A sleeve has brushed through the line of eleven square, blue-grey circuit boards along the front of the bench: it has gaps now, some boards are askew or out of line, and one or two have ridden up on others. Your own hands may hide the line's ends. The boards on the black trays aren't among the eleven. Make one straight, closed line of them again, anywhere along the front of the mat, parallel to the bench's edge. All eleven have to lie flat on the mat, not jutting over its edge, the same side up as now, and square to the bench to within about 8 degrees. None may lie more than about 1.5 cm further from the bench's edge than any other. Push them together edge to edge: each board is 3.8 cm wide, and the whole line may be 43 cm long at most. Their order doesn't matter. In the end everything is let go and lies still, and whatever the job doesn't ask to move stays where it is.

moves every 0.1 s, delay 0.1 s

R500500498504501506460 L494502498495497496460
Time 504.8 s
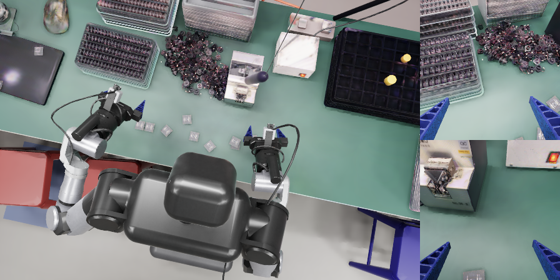C584 R558845301501558581600503497104e551801179 L433815327539558572588500453104e389789217

R501501495508502512460 L488505496491494491460
R505505489507504517463 L480507495486491489463
R505505489508504522482 L476509492482489487482
R506504489504503524494e556474489 L475509493481488488493
R505506488499501525500e566470498 L476510493480487488500
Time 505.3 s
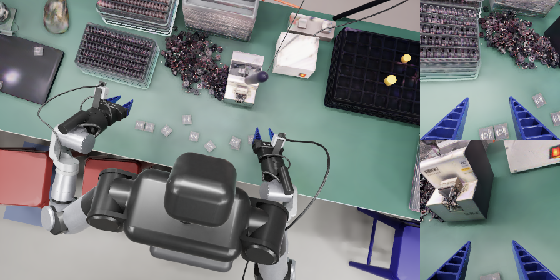C584 R558845298487544589592539494053e565793174 L425820323542568560591469473052e385786220

R501502492494499525500 L478509494480487490500
R502503493489499525500 L478510495479486492500
R501499495484499525500 L480511495479485493500
R502500494479498523500 L481511495479485494500
R502496498476499521500 L483513494479484496500
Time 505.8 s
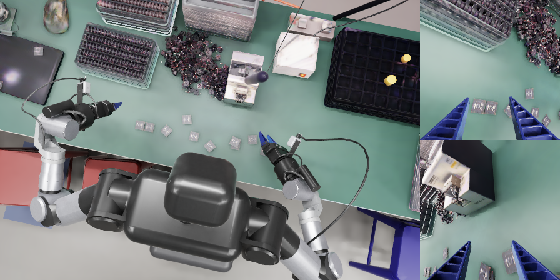C584 R557845294463553576562575479053e592779183 L414825319540582542586451514052e379781229

R503497499472501519500 L484514495479483498500
R500497500470502515500 L485516494480482499500
R499499501469502511500 L485516495480480501500
R496501500469505506500 L486518494481480502500
R496503500469507502500 L487519495482480502500
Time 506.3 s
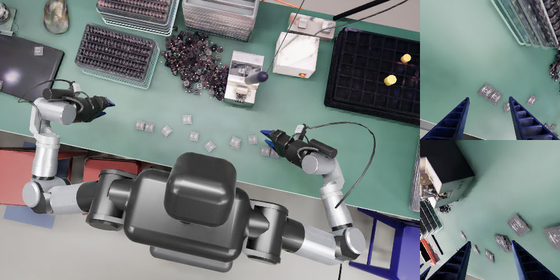C584 R557845292450576541539562432053e605773204 L406834316529593521571464560052e376777239

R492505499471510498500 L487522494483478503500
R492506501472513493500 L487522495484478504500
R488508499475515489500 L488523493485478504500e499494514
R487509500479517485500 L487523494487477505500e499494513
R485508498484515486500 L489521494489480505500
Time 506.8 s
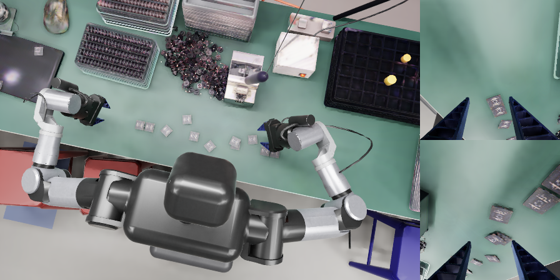C584 R553849291470595509518515403053e605773226 L398846313518598503539490592052e376776247

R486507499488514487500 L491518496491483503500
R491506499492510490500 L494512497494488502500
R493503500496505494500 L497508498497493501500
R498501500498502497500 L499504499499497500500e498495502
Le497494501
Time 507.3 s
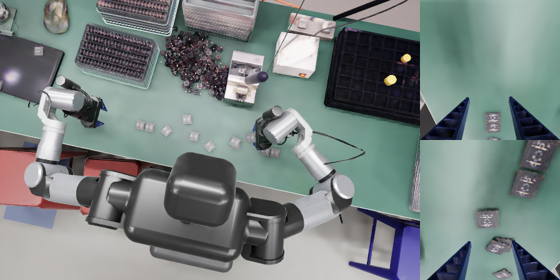C584 R549852291486599500503500400053e600776238 L396852311515599497520500598052e377776249

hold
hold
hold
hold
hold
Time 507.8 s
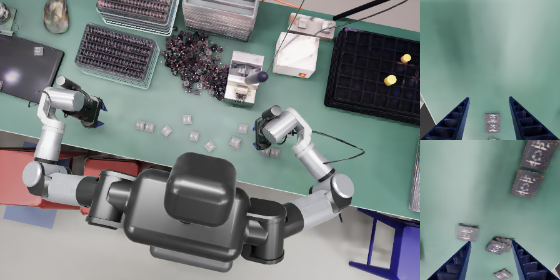C584 R549852291486599500503500400053e600777239 L395852311515599497520500598052e377776250

R498502502500501501500 L515501496500503501500
R497503503500502501500 L531502492500505501500
R495504505500503500500 L549504487500509500500
R495505506500504500500 L557504484500512500500
R494505506500504500500 L562504483500513499500
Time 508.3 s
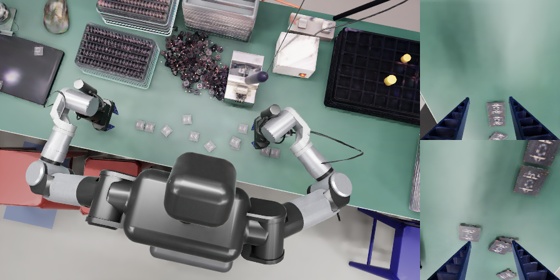C584 R547853292486599500499500400053e598778240 L413854306513599495530501595052e379779251

R495505507500504500500 L562504484500512499500
R494505507500503500500 L562504484500512499500e514511520
R495506507500504500500 L562503484500512500500e517510524
R494505506500504500500 L561504484501512500500
R495505507501504500500 L562504483500512499500
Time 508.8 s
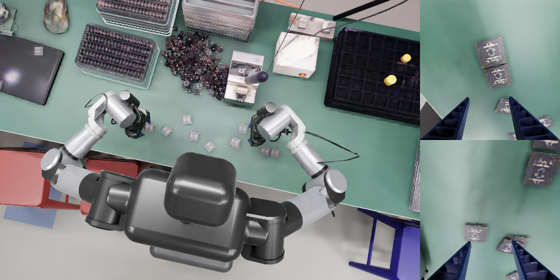C584 R544856296486599501492499400053e595781242 L445856298512599493548500588052e389786260

R495505507501504500500 L561504483500512500500
R495506506500504500500 L561503484500512500500e536512530
R494505506500503500500 L561503483500512499500e539508531
R494505507500503500500 L560504485501512500500
R495505507500504500500 L560505484500512500500
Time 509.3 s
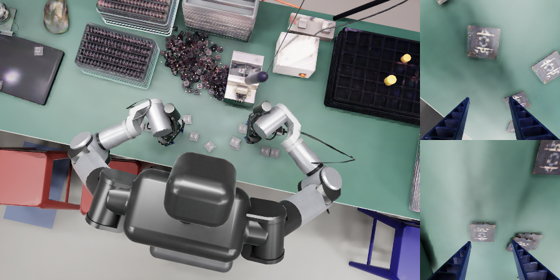C584 R541859299486599502486500401053e592783244 L477859290511599490565500576052e408794273

R495505507500504500500 L559505484500511500500
R495505506500503500500 L550504487500509501500e545498521
R496504506500503500500 L543503488500508501500e539493520
R498503504 L528503495501506500500
R498501503 L517502496501504500500
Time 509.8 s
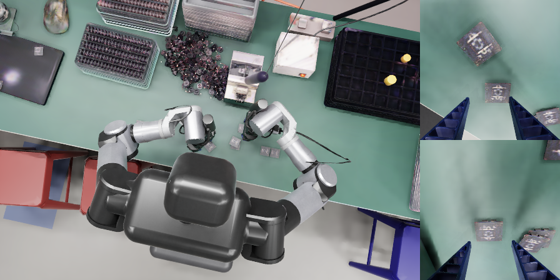C584 R539861301486599502481500402053e590785246 L502861283510599488576500565052e429796281

L506501500
L503499500e502495506
Le499495506
hold
hold
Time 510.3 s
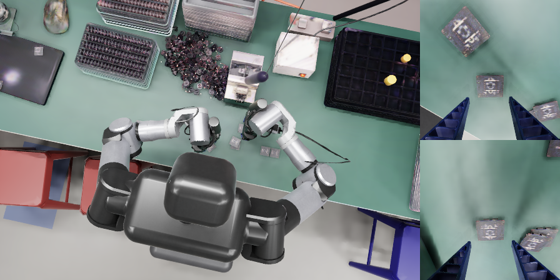C584 R539861302486599502481500402053e589785246 L504861283509599489577500564052e432796282

hold
R500507501 L500507501
R500514501 L501514502
R500514499 L500514501
R500512498 L500511499
R500508498 L500507499e499496504
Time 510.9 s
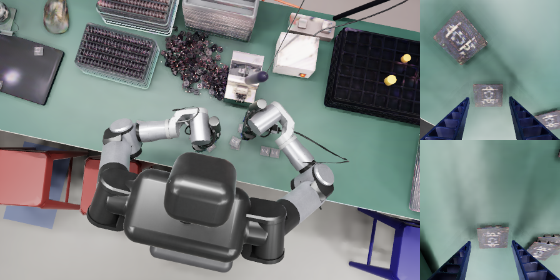C584 R539866303486599503480500402053e588786246 L504866284509599489577500564052e432796282

R500506498 L500505498e499495505
R500503499 L500502501
R500503498
R500503498
R500503498
R500503498
R500503498
R500503498
R500503498
R500501498500500500478 L500500500500500500478
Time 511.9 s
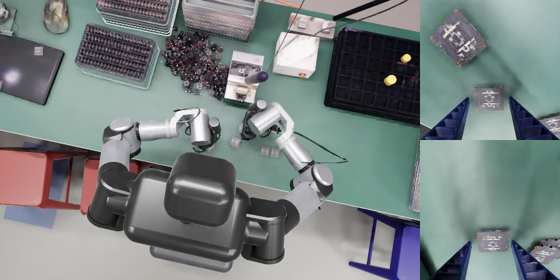C584 R539866303486599503481500402052e588787246 L504867283509599489577500564052e432795283

R501498498500500500478 L500498500500500500478
R501499498500500500488 L500498500500500500488
R500500498500500501493 L500499500500501500493
R500490498500500501493 L500489500500500500493
R500480499500500500493 L500480500500500500493
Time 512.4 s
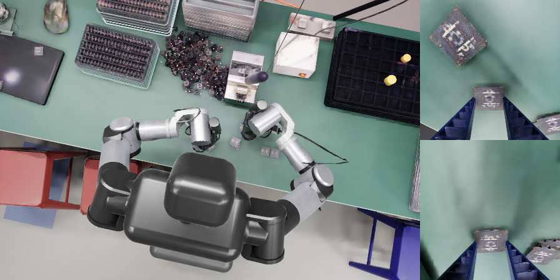C584 R539865302486599503480500402037e588786245 L504865283508599489577501564037e432794283

R499485501 L501485501500501499504
R499494502 L500495501500500500490e499495505
Le499496504
L500499500500501500504
hold
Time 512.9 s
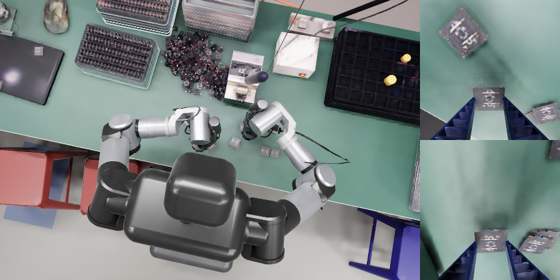C584 R539862302486599503480500402037e590785245 L504862283509599488577501564037e432793285

hold
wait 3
R504500491 L502500502500493500500
R509500483 L504500504500486500500
R513501474500501500490 L506500506500479499500
R515500469500502501490 L508500506500474499500
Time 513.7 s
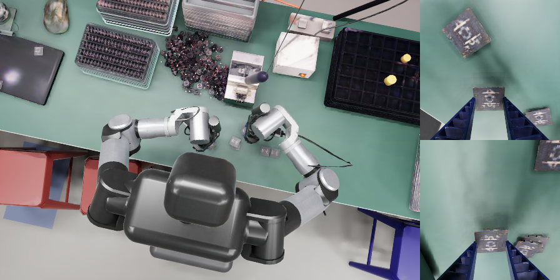C584 R543861296486599503480501402037e593784239 L505862286511599491563500578037e432794284

R517501466500502501504 L508500506500474500500
R517501467 L508499506500474500500e502504495
R513500472 L505500505500478500500e500502497
R510500478499501500490 L505500504500483499500
R505505487 L503505501500491499490
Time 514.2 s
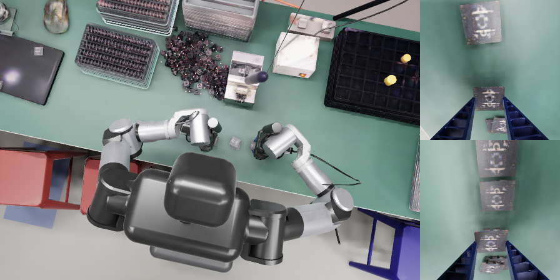C584 R551861281486599503478500402037e601781226 L508862289514599497523500597037e432796281

R502510494500501500504 L502509500500497500504
R501512498 L500511499
R500512497 L500511499500499500490
R500508498500500500515 L500508499500500500516
R500505498500500500516 L500504499499500500516e499497504
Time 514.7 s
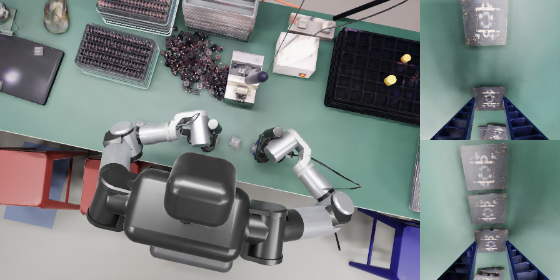C584 R552865280486599504477501403042e601782223 L508866289514599497520500598041e432798280

R500503499499500500510 L500501499499500500510e499496505
R500502499
hold
hold
hold
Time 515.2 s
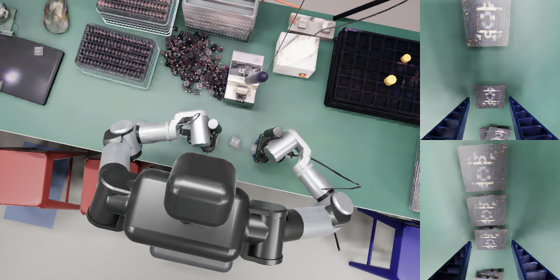C584 R552866279486599503477500403052e601782223 L509866289514599496520501598051e431797281

R500492499 L500491500
R500482499 L500482500
R494485504500502500494 L487486504501505499500
R488494507500504500494 L473495507501509500500
R481498508499505501500 L458500509500513500500
R478498508498506501500 L452499510500516499500
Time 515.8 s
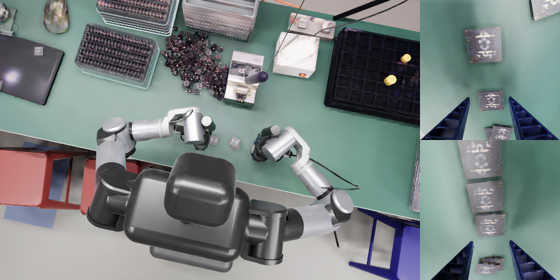C584 R547861281486599502472498404046e599783226 L498862291514599495534500594051e422793282

R478498510498506501500 L446499513500515500500
R478499510498506501500 L448499511500516500500
R479499509498507501500 L448499512500516500500
R478499509497507501500 L448499511500516500500
R481499508498506501500 L454499511500514500500e470485489
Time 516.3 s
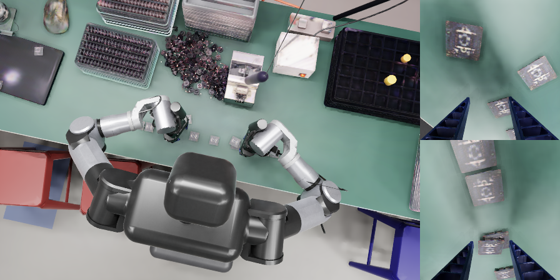C584 R535860285484599499460493409046e592789233 L469862297511599491561500579051e402783281

R484499507499505501500 L461500508500512500500e477489489
R490500504499503500500 L474500505500507500500
R494500503499502500500 L484500504500503500500
R498500501 L494500501
L498500500
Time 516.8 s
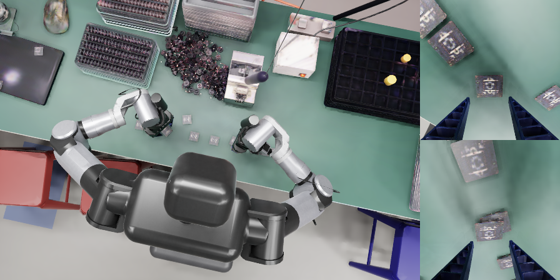C584 R530860287483599499455491411046e588791237 L457862300510599490571500570051e393778278

hold
hold
R500507500 L502506500
R499515500 L503512501
R499515499 L501513500
R500511498 L500510499
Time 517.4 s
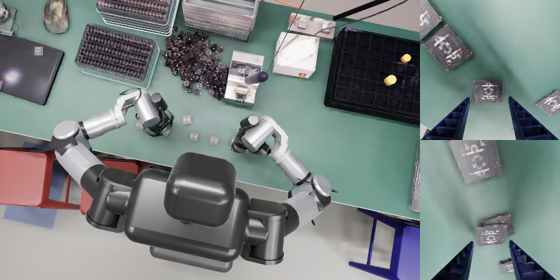C584 R530864288483599499455491411046e587792236 L458865300510599490571500570051e394779278

R500507499 L500506499
R500504498 L500504499
R500502499 L500502500
hold
R500501499500500500484 L500500500500500500479
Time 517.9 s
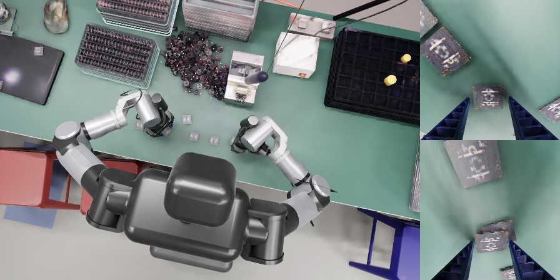C584 R530866288483599499455491411046e587793236 L458866300510599490571500571051e394780277

R500501499500500500484 L500500500500500500479
R500501499500500500492 L500500500500500500488
R499501499500500500494 L500500500500500500493
R500501499500500500494 L500500500500500500493
R500500499500500500494 L500500500500500500493
R500500499500500500504
hold
R499490499 L500490500
R500481499 L500480500
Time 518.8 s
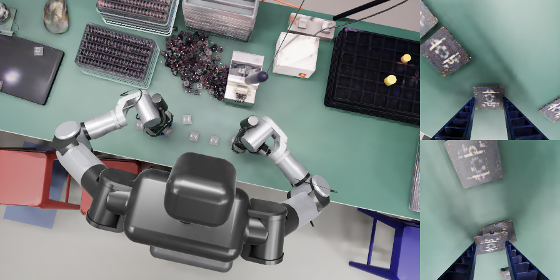C584 R530865287484599498455491411037e587793236 L458865299510599489571501571037e394780278

R500485503 L500485502
R500494504 L500495501
R500498502
R500498502
R500498502
R500498502
hold
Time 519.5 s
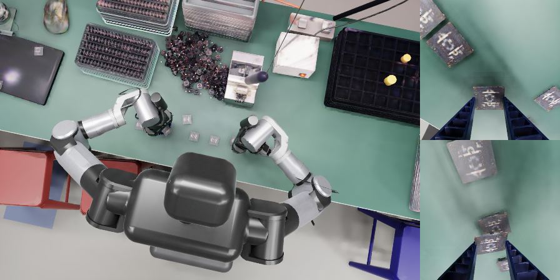C584 R530861287484599499455491411037e588792236 L458862300510599490571500570037e394779278

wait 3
R504500498501498500500 L507500499500494500490
R509500495502496499500 L514500498500487500504
R513501492502494499500 L523500495500482499500
R515501491503492499500 L526500494500478499500
R517501490503492498500 L528500492500478499490
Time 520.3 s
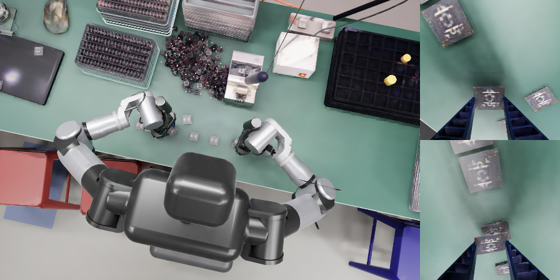C584 R535861285485599501463496407037e591790233 L466862299513599493549500587037e397783277

R516501489503492499500 L528500493500478500490
R513501491502494499500 L524500493500481500504
R511501492502495499500 L519501494500485499500e513517493
R506506496501497500500 L510506496499492500490
R503512498 L505510498
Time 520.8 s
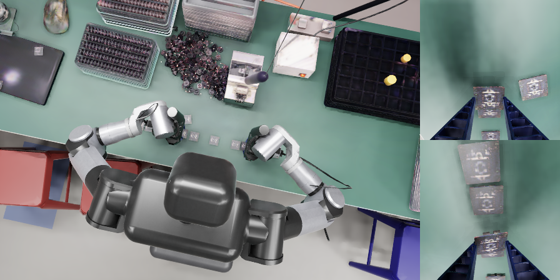C584 R541861282486599504473500404037e596787228 L476862296515599497520500598037e403790275

R501514498 L500511501500499500504
R500513497 L501511499
R500509497500499500516 L500508499500500500515
R501505497500499500516 L501504499500500500515
R501503497499500500509 L501502500500500500510
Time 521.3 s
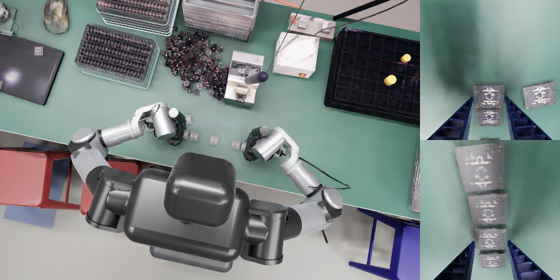C584 R541866282486599504474501403051e595788227 L476866296514599497519500598050e404792274

R501503498
R501502499
R500502499
R500501499
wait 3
R500491499 L500490500
R500481499 L500481500
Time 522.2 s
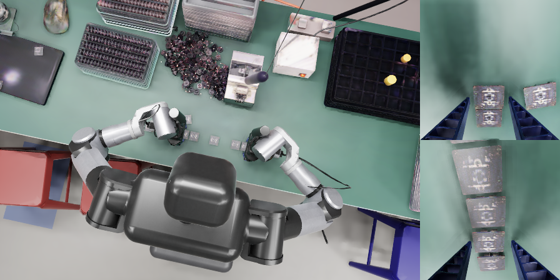C584 R542865280486599503474499404051e595788227 L476865295514599496519501598051e402791274

R494484510502497502500 L488485505
R488493518503493504500 L475495507
R482496524502491506500 L460500508
R479496529502489507500 L453499509500501500500
R479496531502489507500 L449499511
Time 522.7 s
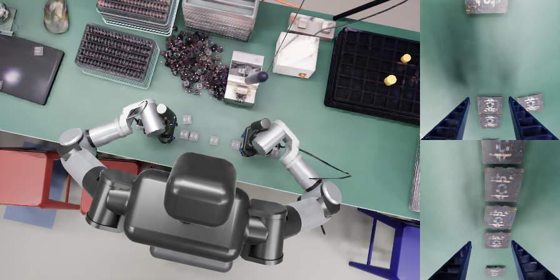C584 R534860289477597503488500401051e592788234 L461862299514599497520500598051e393785271

R479497530501489507500 L450499511e471482480
R481497527500490507500 L455500510e478485481
R485498523500492506500 L461500508
R491499516500495503500 L474499506
R494498510500498502500 L484500504
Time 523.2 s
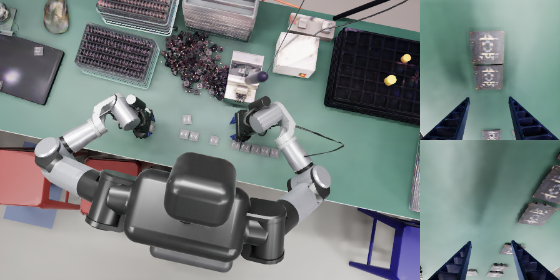C584 R525859301466594498505500400051e586789245 L441862303514599497520500598051e382776264

R497499504 L494500501
R500499502 L497500501
R500499502
R500499502
R500499502
R500499501
R500499501
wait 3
L500506500
L500512499500501500500
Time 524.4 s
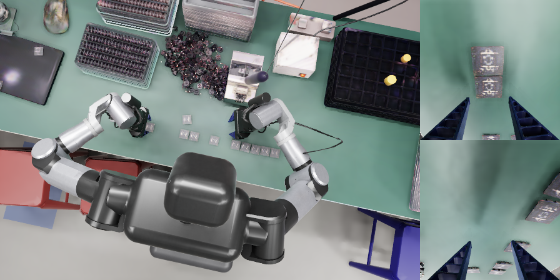C584 R524859302465594498506500400051e584789247 L439862304514599497520500598051e381775263

L500512498
L500510499
L500507499
L500504499
L500502499500500500478
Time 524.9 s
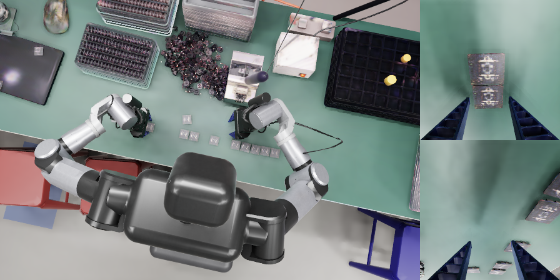C584 R524859302465594498506500400051e584789247 L439866304514599497521500598051e382777263

L501502499500500500478
L501501499500500500489
L500501499500500500493
L500501499500500500493
L500501499500500500493
L500500499
hold
L501490499
L500480499
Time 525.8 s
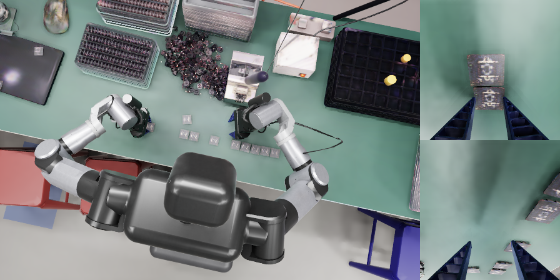C584 R524859302465594498506500400051e584789247 L439865303514599497520500598037e382777263

L500485501
L500495501
hold
hold
L516499497
L532500493
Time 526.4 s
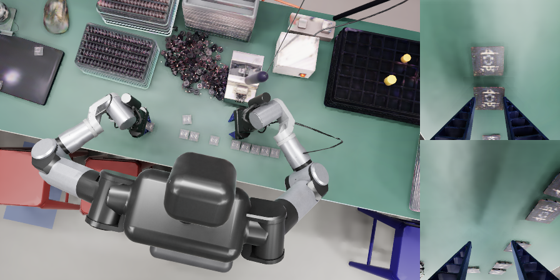C584 R524859302465594498506500400051e584789247 L441862303513599497520500598037e384777265

L552499489
L561499487500500500490
L567498486
L565499486500500499504e549533512
L565499486e552530510
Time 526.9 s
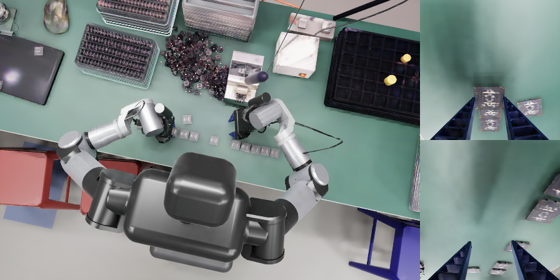C584 R524859302465594498506500400051e584789247 L472862297514599497519500598037e401790272

L564500485500499500490
L553499489
L541500491500500500504
L522505497
L509510498
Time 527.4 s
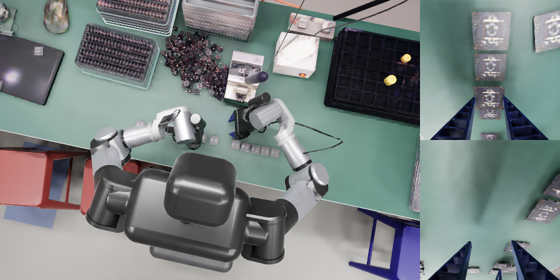C584 R524859302465594498506500400051e584789247 L497862291515599497517501598037e421799276

L502511501501500501490e501497504
L501510500e499497504
L500507501500500500516
L500504501500500500516
L500501501500500500510
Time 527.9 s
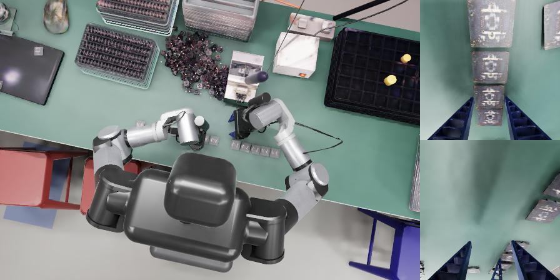C584 R524859302465594498506500400051e584789247 L497866291514599497517500599050e423798276

L500501500
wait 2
R491500502 L500491501
R483500504 L499482501
R474502505 L485485505
R471504506 L471495508500501499500
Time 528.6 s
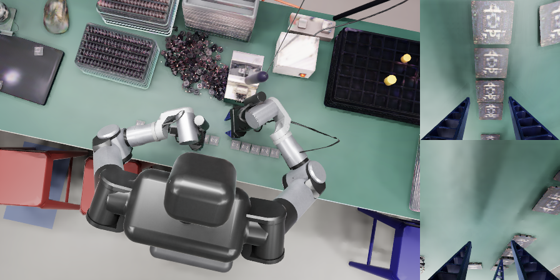C584 R518859304465594499505501400051e580790250 L495862292514599497518500598051e418797276

R468503506 L454500510
R469503506 L446499512500500498500
R468503506 L442499513
R468503506 L442499513500500498500
R468503506 L442499513
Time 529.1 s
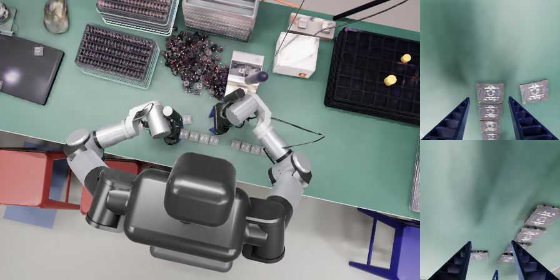C584 R500860307465594498506500400051e568791257 L467862297517598496520500598051e397788270

R469504507 L441500513500499499500
R469504507 L441500513500499498500
R469503507 L439500514500499499500e473477478
R473503506 L447500513499499499500e482483482
R478503505 L455500511
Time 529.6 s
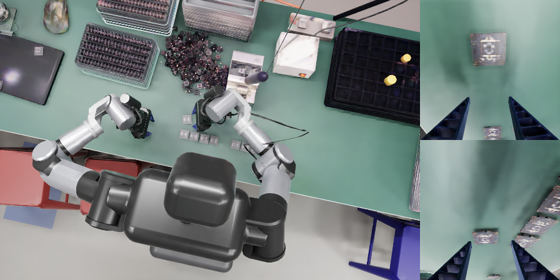C584 R483860311465594498506500400051e556791263 L438861303521598495521500598051e380775261

R486503503 L468500509
R492503501e497491509 L481500505
R498503500e502492507 L493500502
R503503501 L497500501
R502502500
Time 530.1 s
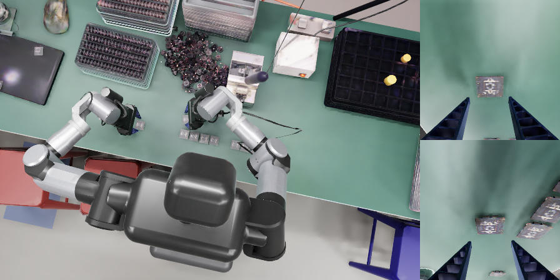C584 R479861311465594498506500400051e552789266 L429862305521598495520501598051e377771258

R501502500
R501502499
R501502499
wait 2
R501507500 L500506500
R501513500 L500512500
R501513498 L501513499
R501510498 L501509500
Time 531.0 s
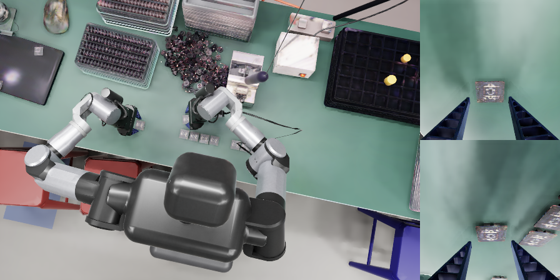C584 R479864312465594498506500400051e551789266 L429865305521598495520501598051e377772258

R500506499e502495504 L500505501
R500504499e503493506 L500504501
R503502502501499498478 L501502501500501500479
R501501501500500499478 L501501500500501500479
R501500500500500500489 L500500500500500500488
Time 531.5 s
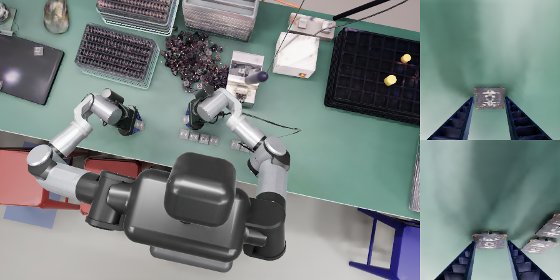C584 R479866311466594498506500400037e551788267 L429867305521598495520500598037e378774258

R501500500500500500493 L500500499500500500493
R500500500500500500493 L501500500500500500493
R500500499500500500494 L501500500500500500493
R500500499500500500504
R500499500500500500490
R500490500 L500490500
R500480500500500500504 L500480500
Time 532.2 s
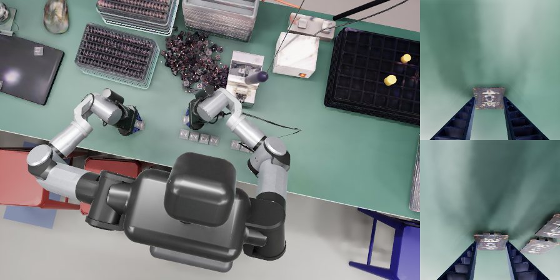C584 R480865311466594498506500400037e552787267 L429865305521598495520500598037e378773258

R498484502 L499486500
R498493502e503494504 L500496499
Re502496503
hold
hold
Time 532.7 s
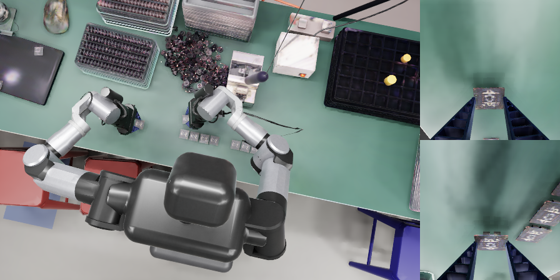C584 R479861311466594498506500400037e556786267 L429862306521598496520500598037e377772259

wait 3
R515500495 L512500497
R530500489500502500500 L525500494
R548502481499504500500 L543500491
R554500477500503500500 L551500490
R558501475500503500500 L555499489
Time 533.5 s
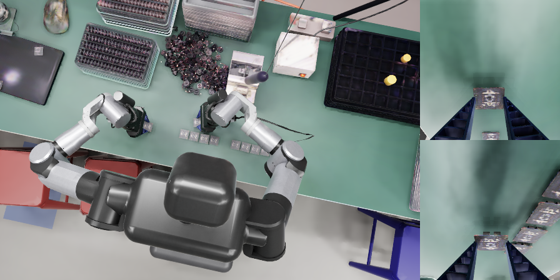C584 R498861305467594500502501400037e571786259 L444862302520598495519501598037e382778261

R556499475500503501500 L553499489
R558500476500504501500 L554499489
R557500476500504500500e536497457 L554499489e535530509
R558500476499504500500e531495456 L553498489e538529508
R558500476499504501500 L553498488
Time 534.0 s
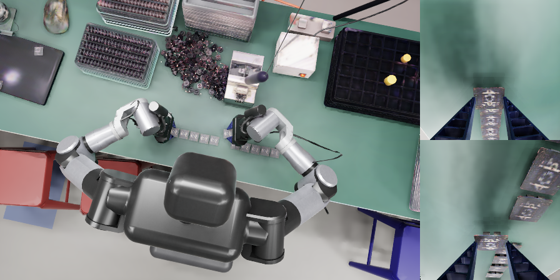C584 R528861293466594501496500400037e593783240 L471862296520598495519501598037e398791268

R559500478500504500500 L553499490
R559501477500504500500 L553500489
R559501477500504500500 L552500489
R561501476500505499500 L551500489
R562501477499505499500 L551500490
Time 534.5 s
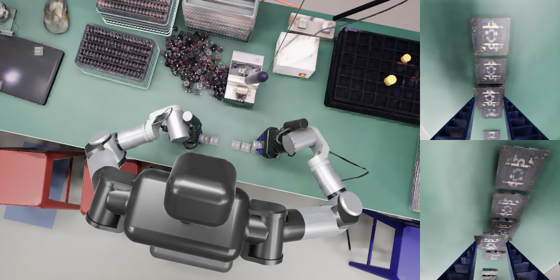C584 R559861282465594504491501400037e606773222 L499862290521598495520500598037e420800273

R562502477499505500500e507485472 L551500490
R552502481500504499500e504491477 L543500491
R542502483499504499500 L533501493
R524505491 L518506497
R513510495 L508510500e504495508
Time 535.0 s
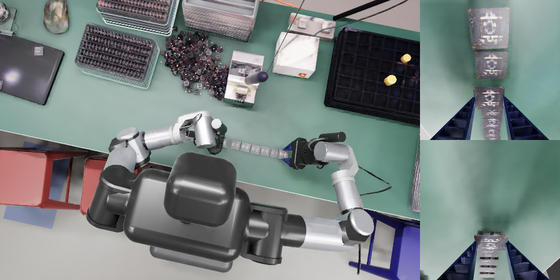C584 R583862273466594505486500401037e609767212 L519862286521598495520501598037e438801275

R504511498 L503511501e498494509
R502511498 L501510502
R501507499 L500506501500500500515
R501504500 L500503501500500500515
R501502500 L501502500501500500510
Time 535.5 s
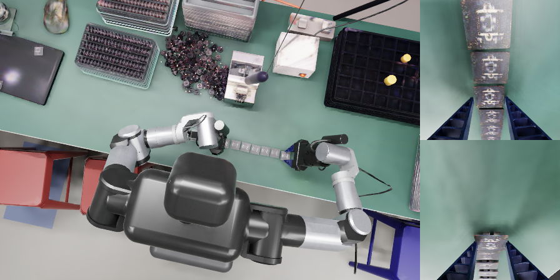C584 R583865273466594505485500401037e608769212 L519866286521598495520501598050e439800277

L501501500e498497504
Le498497504
L501499502
hold
hold
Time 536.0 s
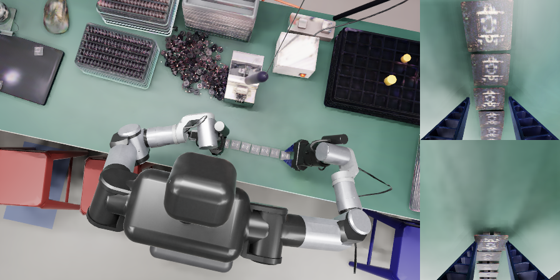C584 R583866273466594505485500401037e608769212 L519866286520598496520500598051e438799278

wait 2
R498500500 L500494500
R496500501 L500487500
R492500502500500500490 L489485503500500500523
R490499503 L479487506500500500523
R488499503501500501504 L467485508500500500512
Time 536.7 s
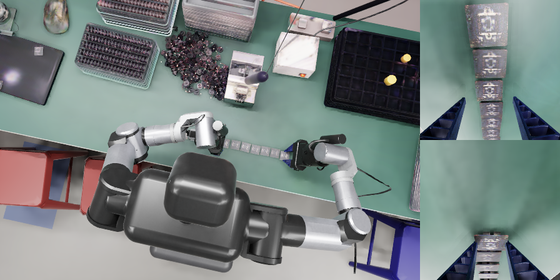C584 R581866273467594505485500401037e608769212 L515861288521598496520500598073e433798279

R488499503 L461481508
R488500501 L458480510
R488500501 L459480509
R489499502 L464482508e465484504
R489499503 L469485507e469482504
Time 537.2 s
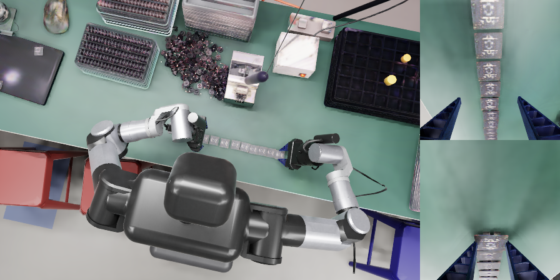C584 R576866274466594505484500401037e608770212 L494851291521598495520500598074e417793280

R488499504 L480490505
R488499503 L488494503
R488499503 L495497500
R488499503 L498499501
R488499503 Le497493505
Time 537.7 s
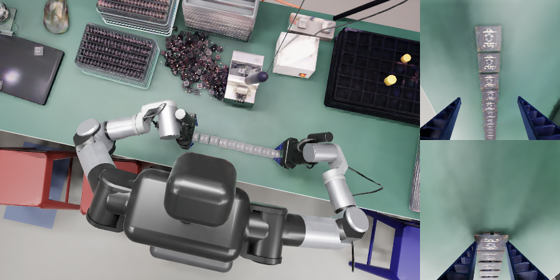C584 R572866275466594506484500401037e607771213 L488848293521598496520500598074e409789281

R488499503 Le497492506
R490499503
R492498502
R495498501
R497499501
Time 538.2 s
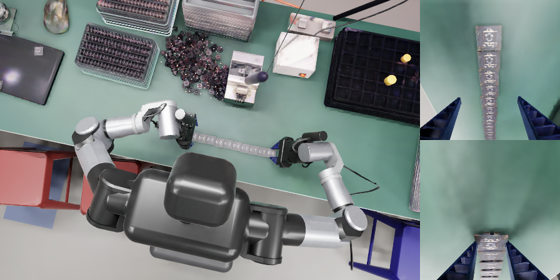C584 R568866276466594506484500401037e607772213 L488848293521598496520500598074e409787282

hold
hold
hold
hold
R499500501500501500516
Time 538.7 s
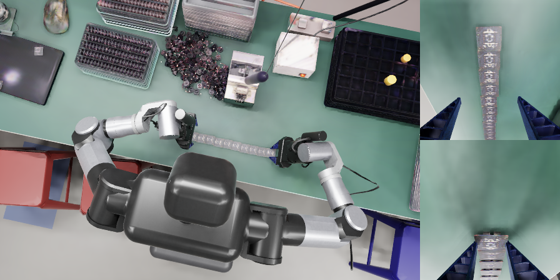C584 R568866276466594506484500401037e607772213 L488848293521598496520500598074e408787282

R499500500500501500516
R499500500500500500509
hold
R500494499
R501487500
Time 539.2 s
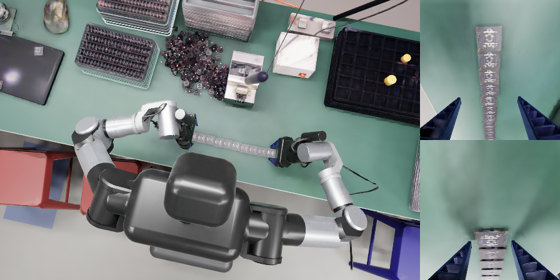C584 R567865276466594506484500401051e607771213 L488848293521598496520500598074e408787282

R504479500500500500523
R508474498500500500523
R510470498500500500512
R511468498
R508477499
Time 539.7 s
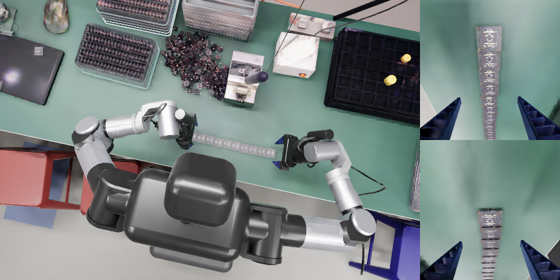C584 R571851275466594505484500401074e610763212 L488848293521598496520500598074e408787282

R505487499
R502494498
R501498500
hold
hold
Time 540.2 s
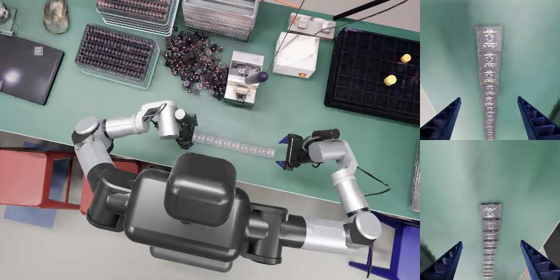C584 R572848275466594506484500401074e612759211 L488848293521598496520500598074e408787282

hold
hold
hold
hold
hold
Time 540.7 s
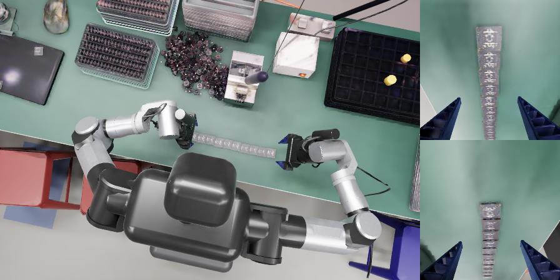C584 R572848275466594506484500401074e612759211 L488848293521598496520500598074e408787282

hold
hold
hold
hold
hold
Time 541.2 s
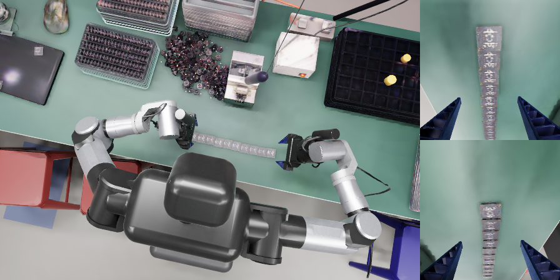C584 R572848275466594506484500401074e612759211 L488848293521598496520500598074e408787282

done
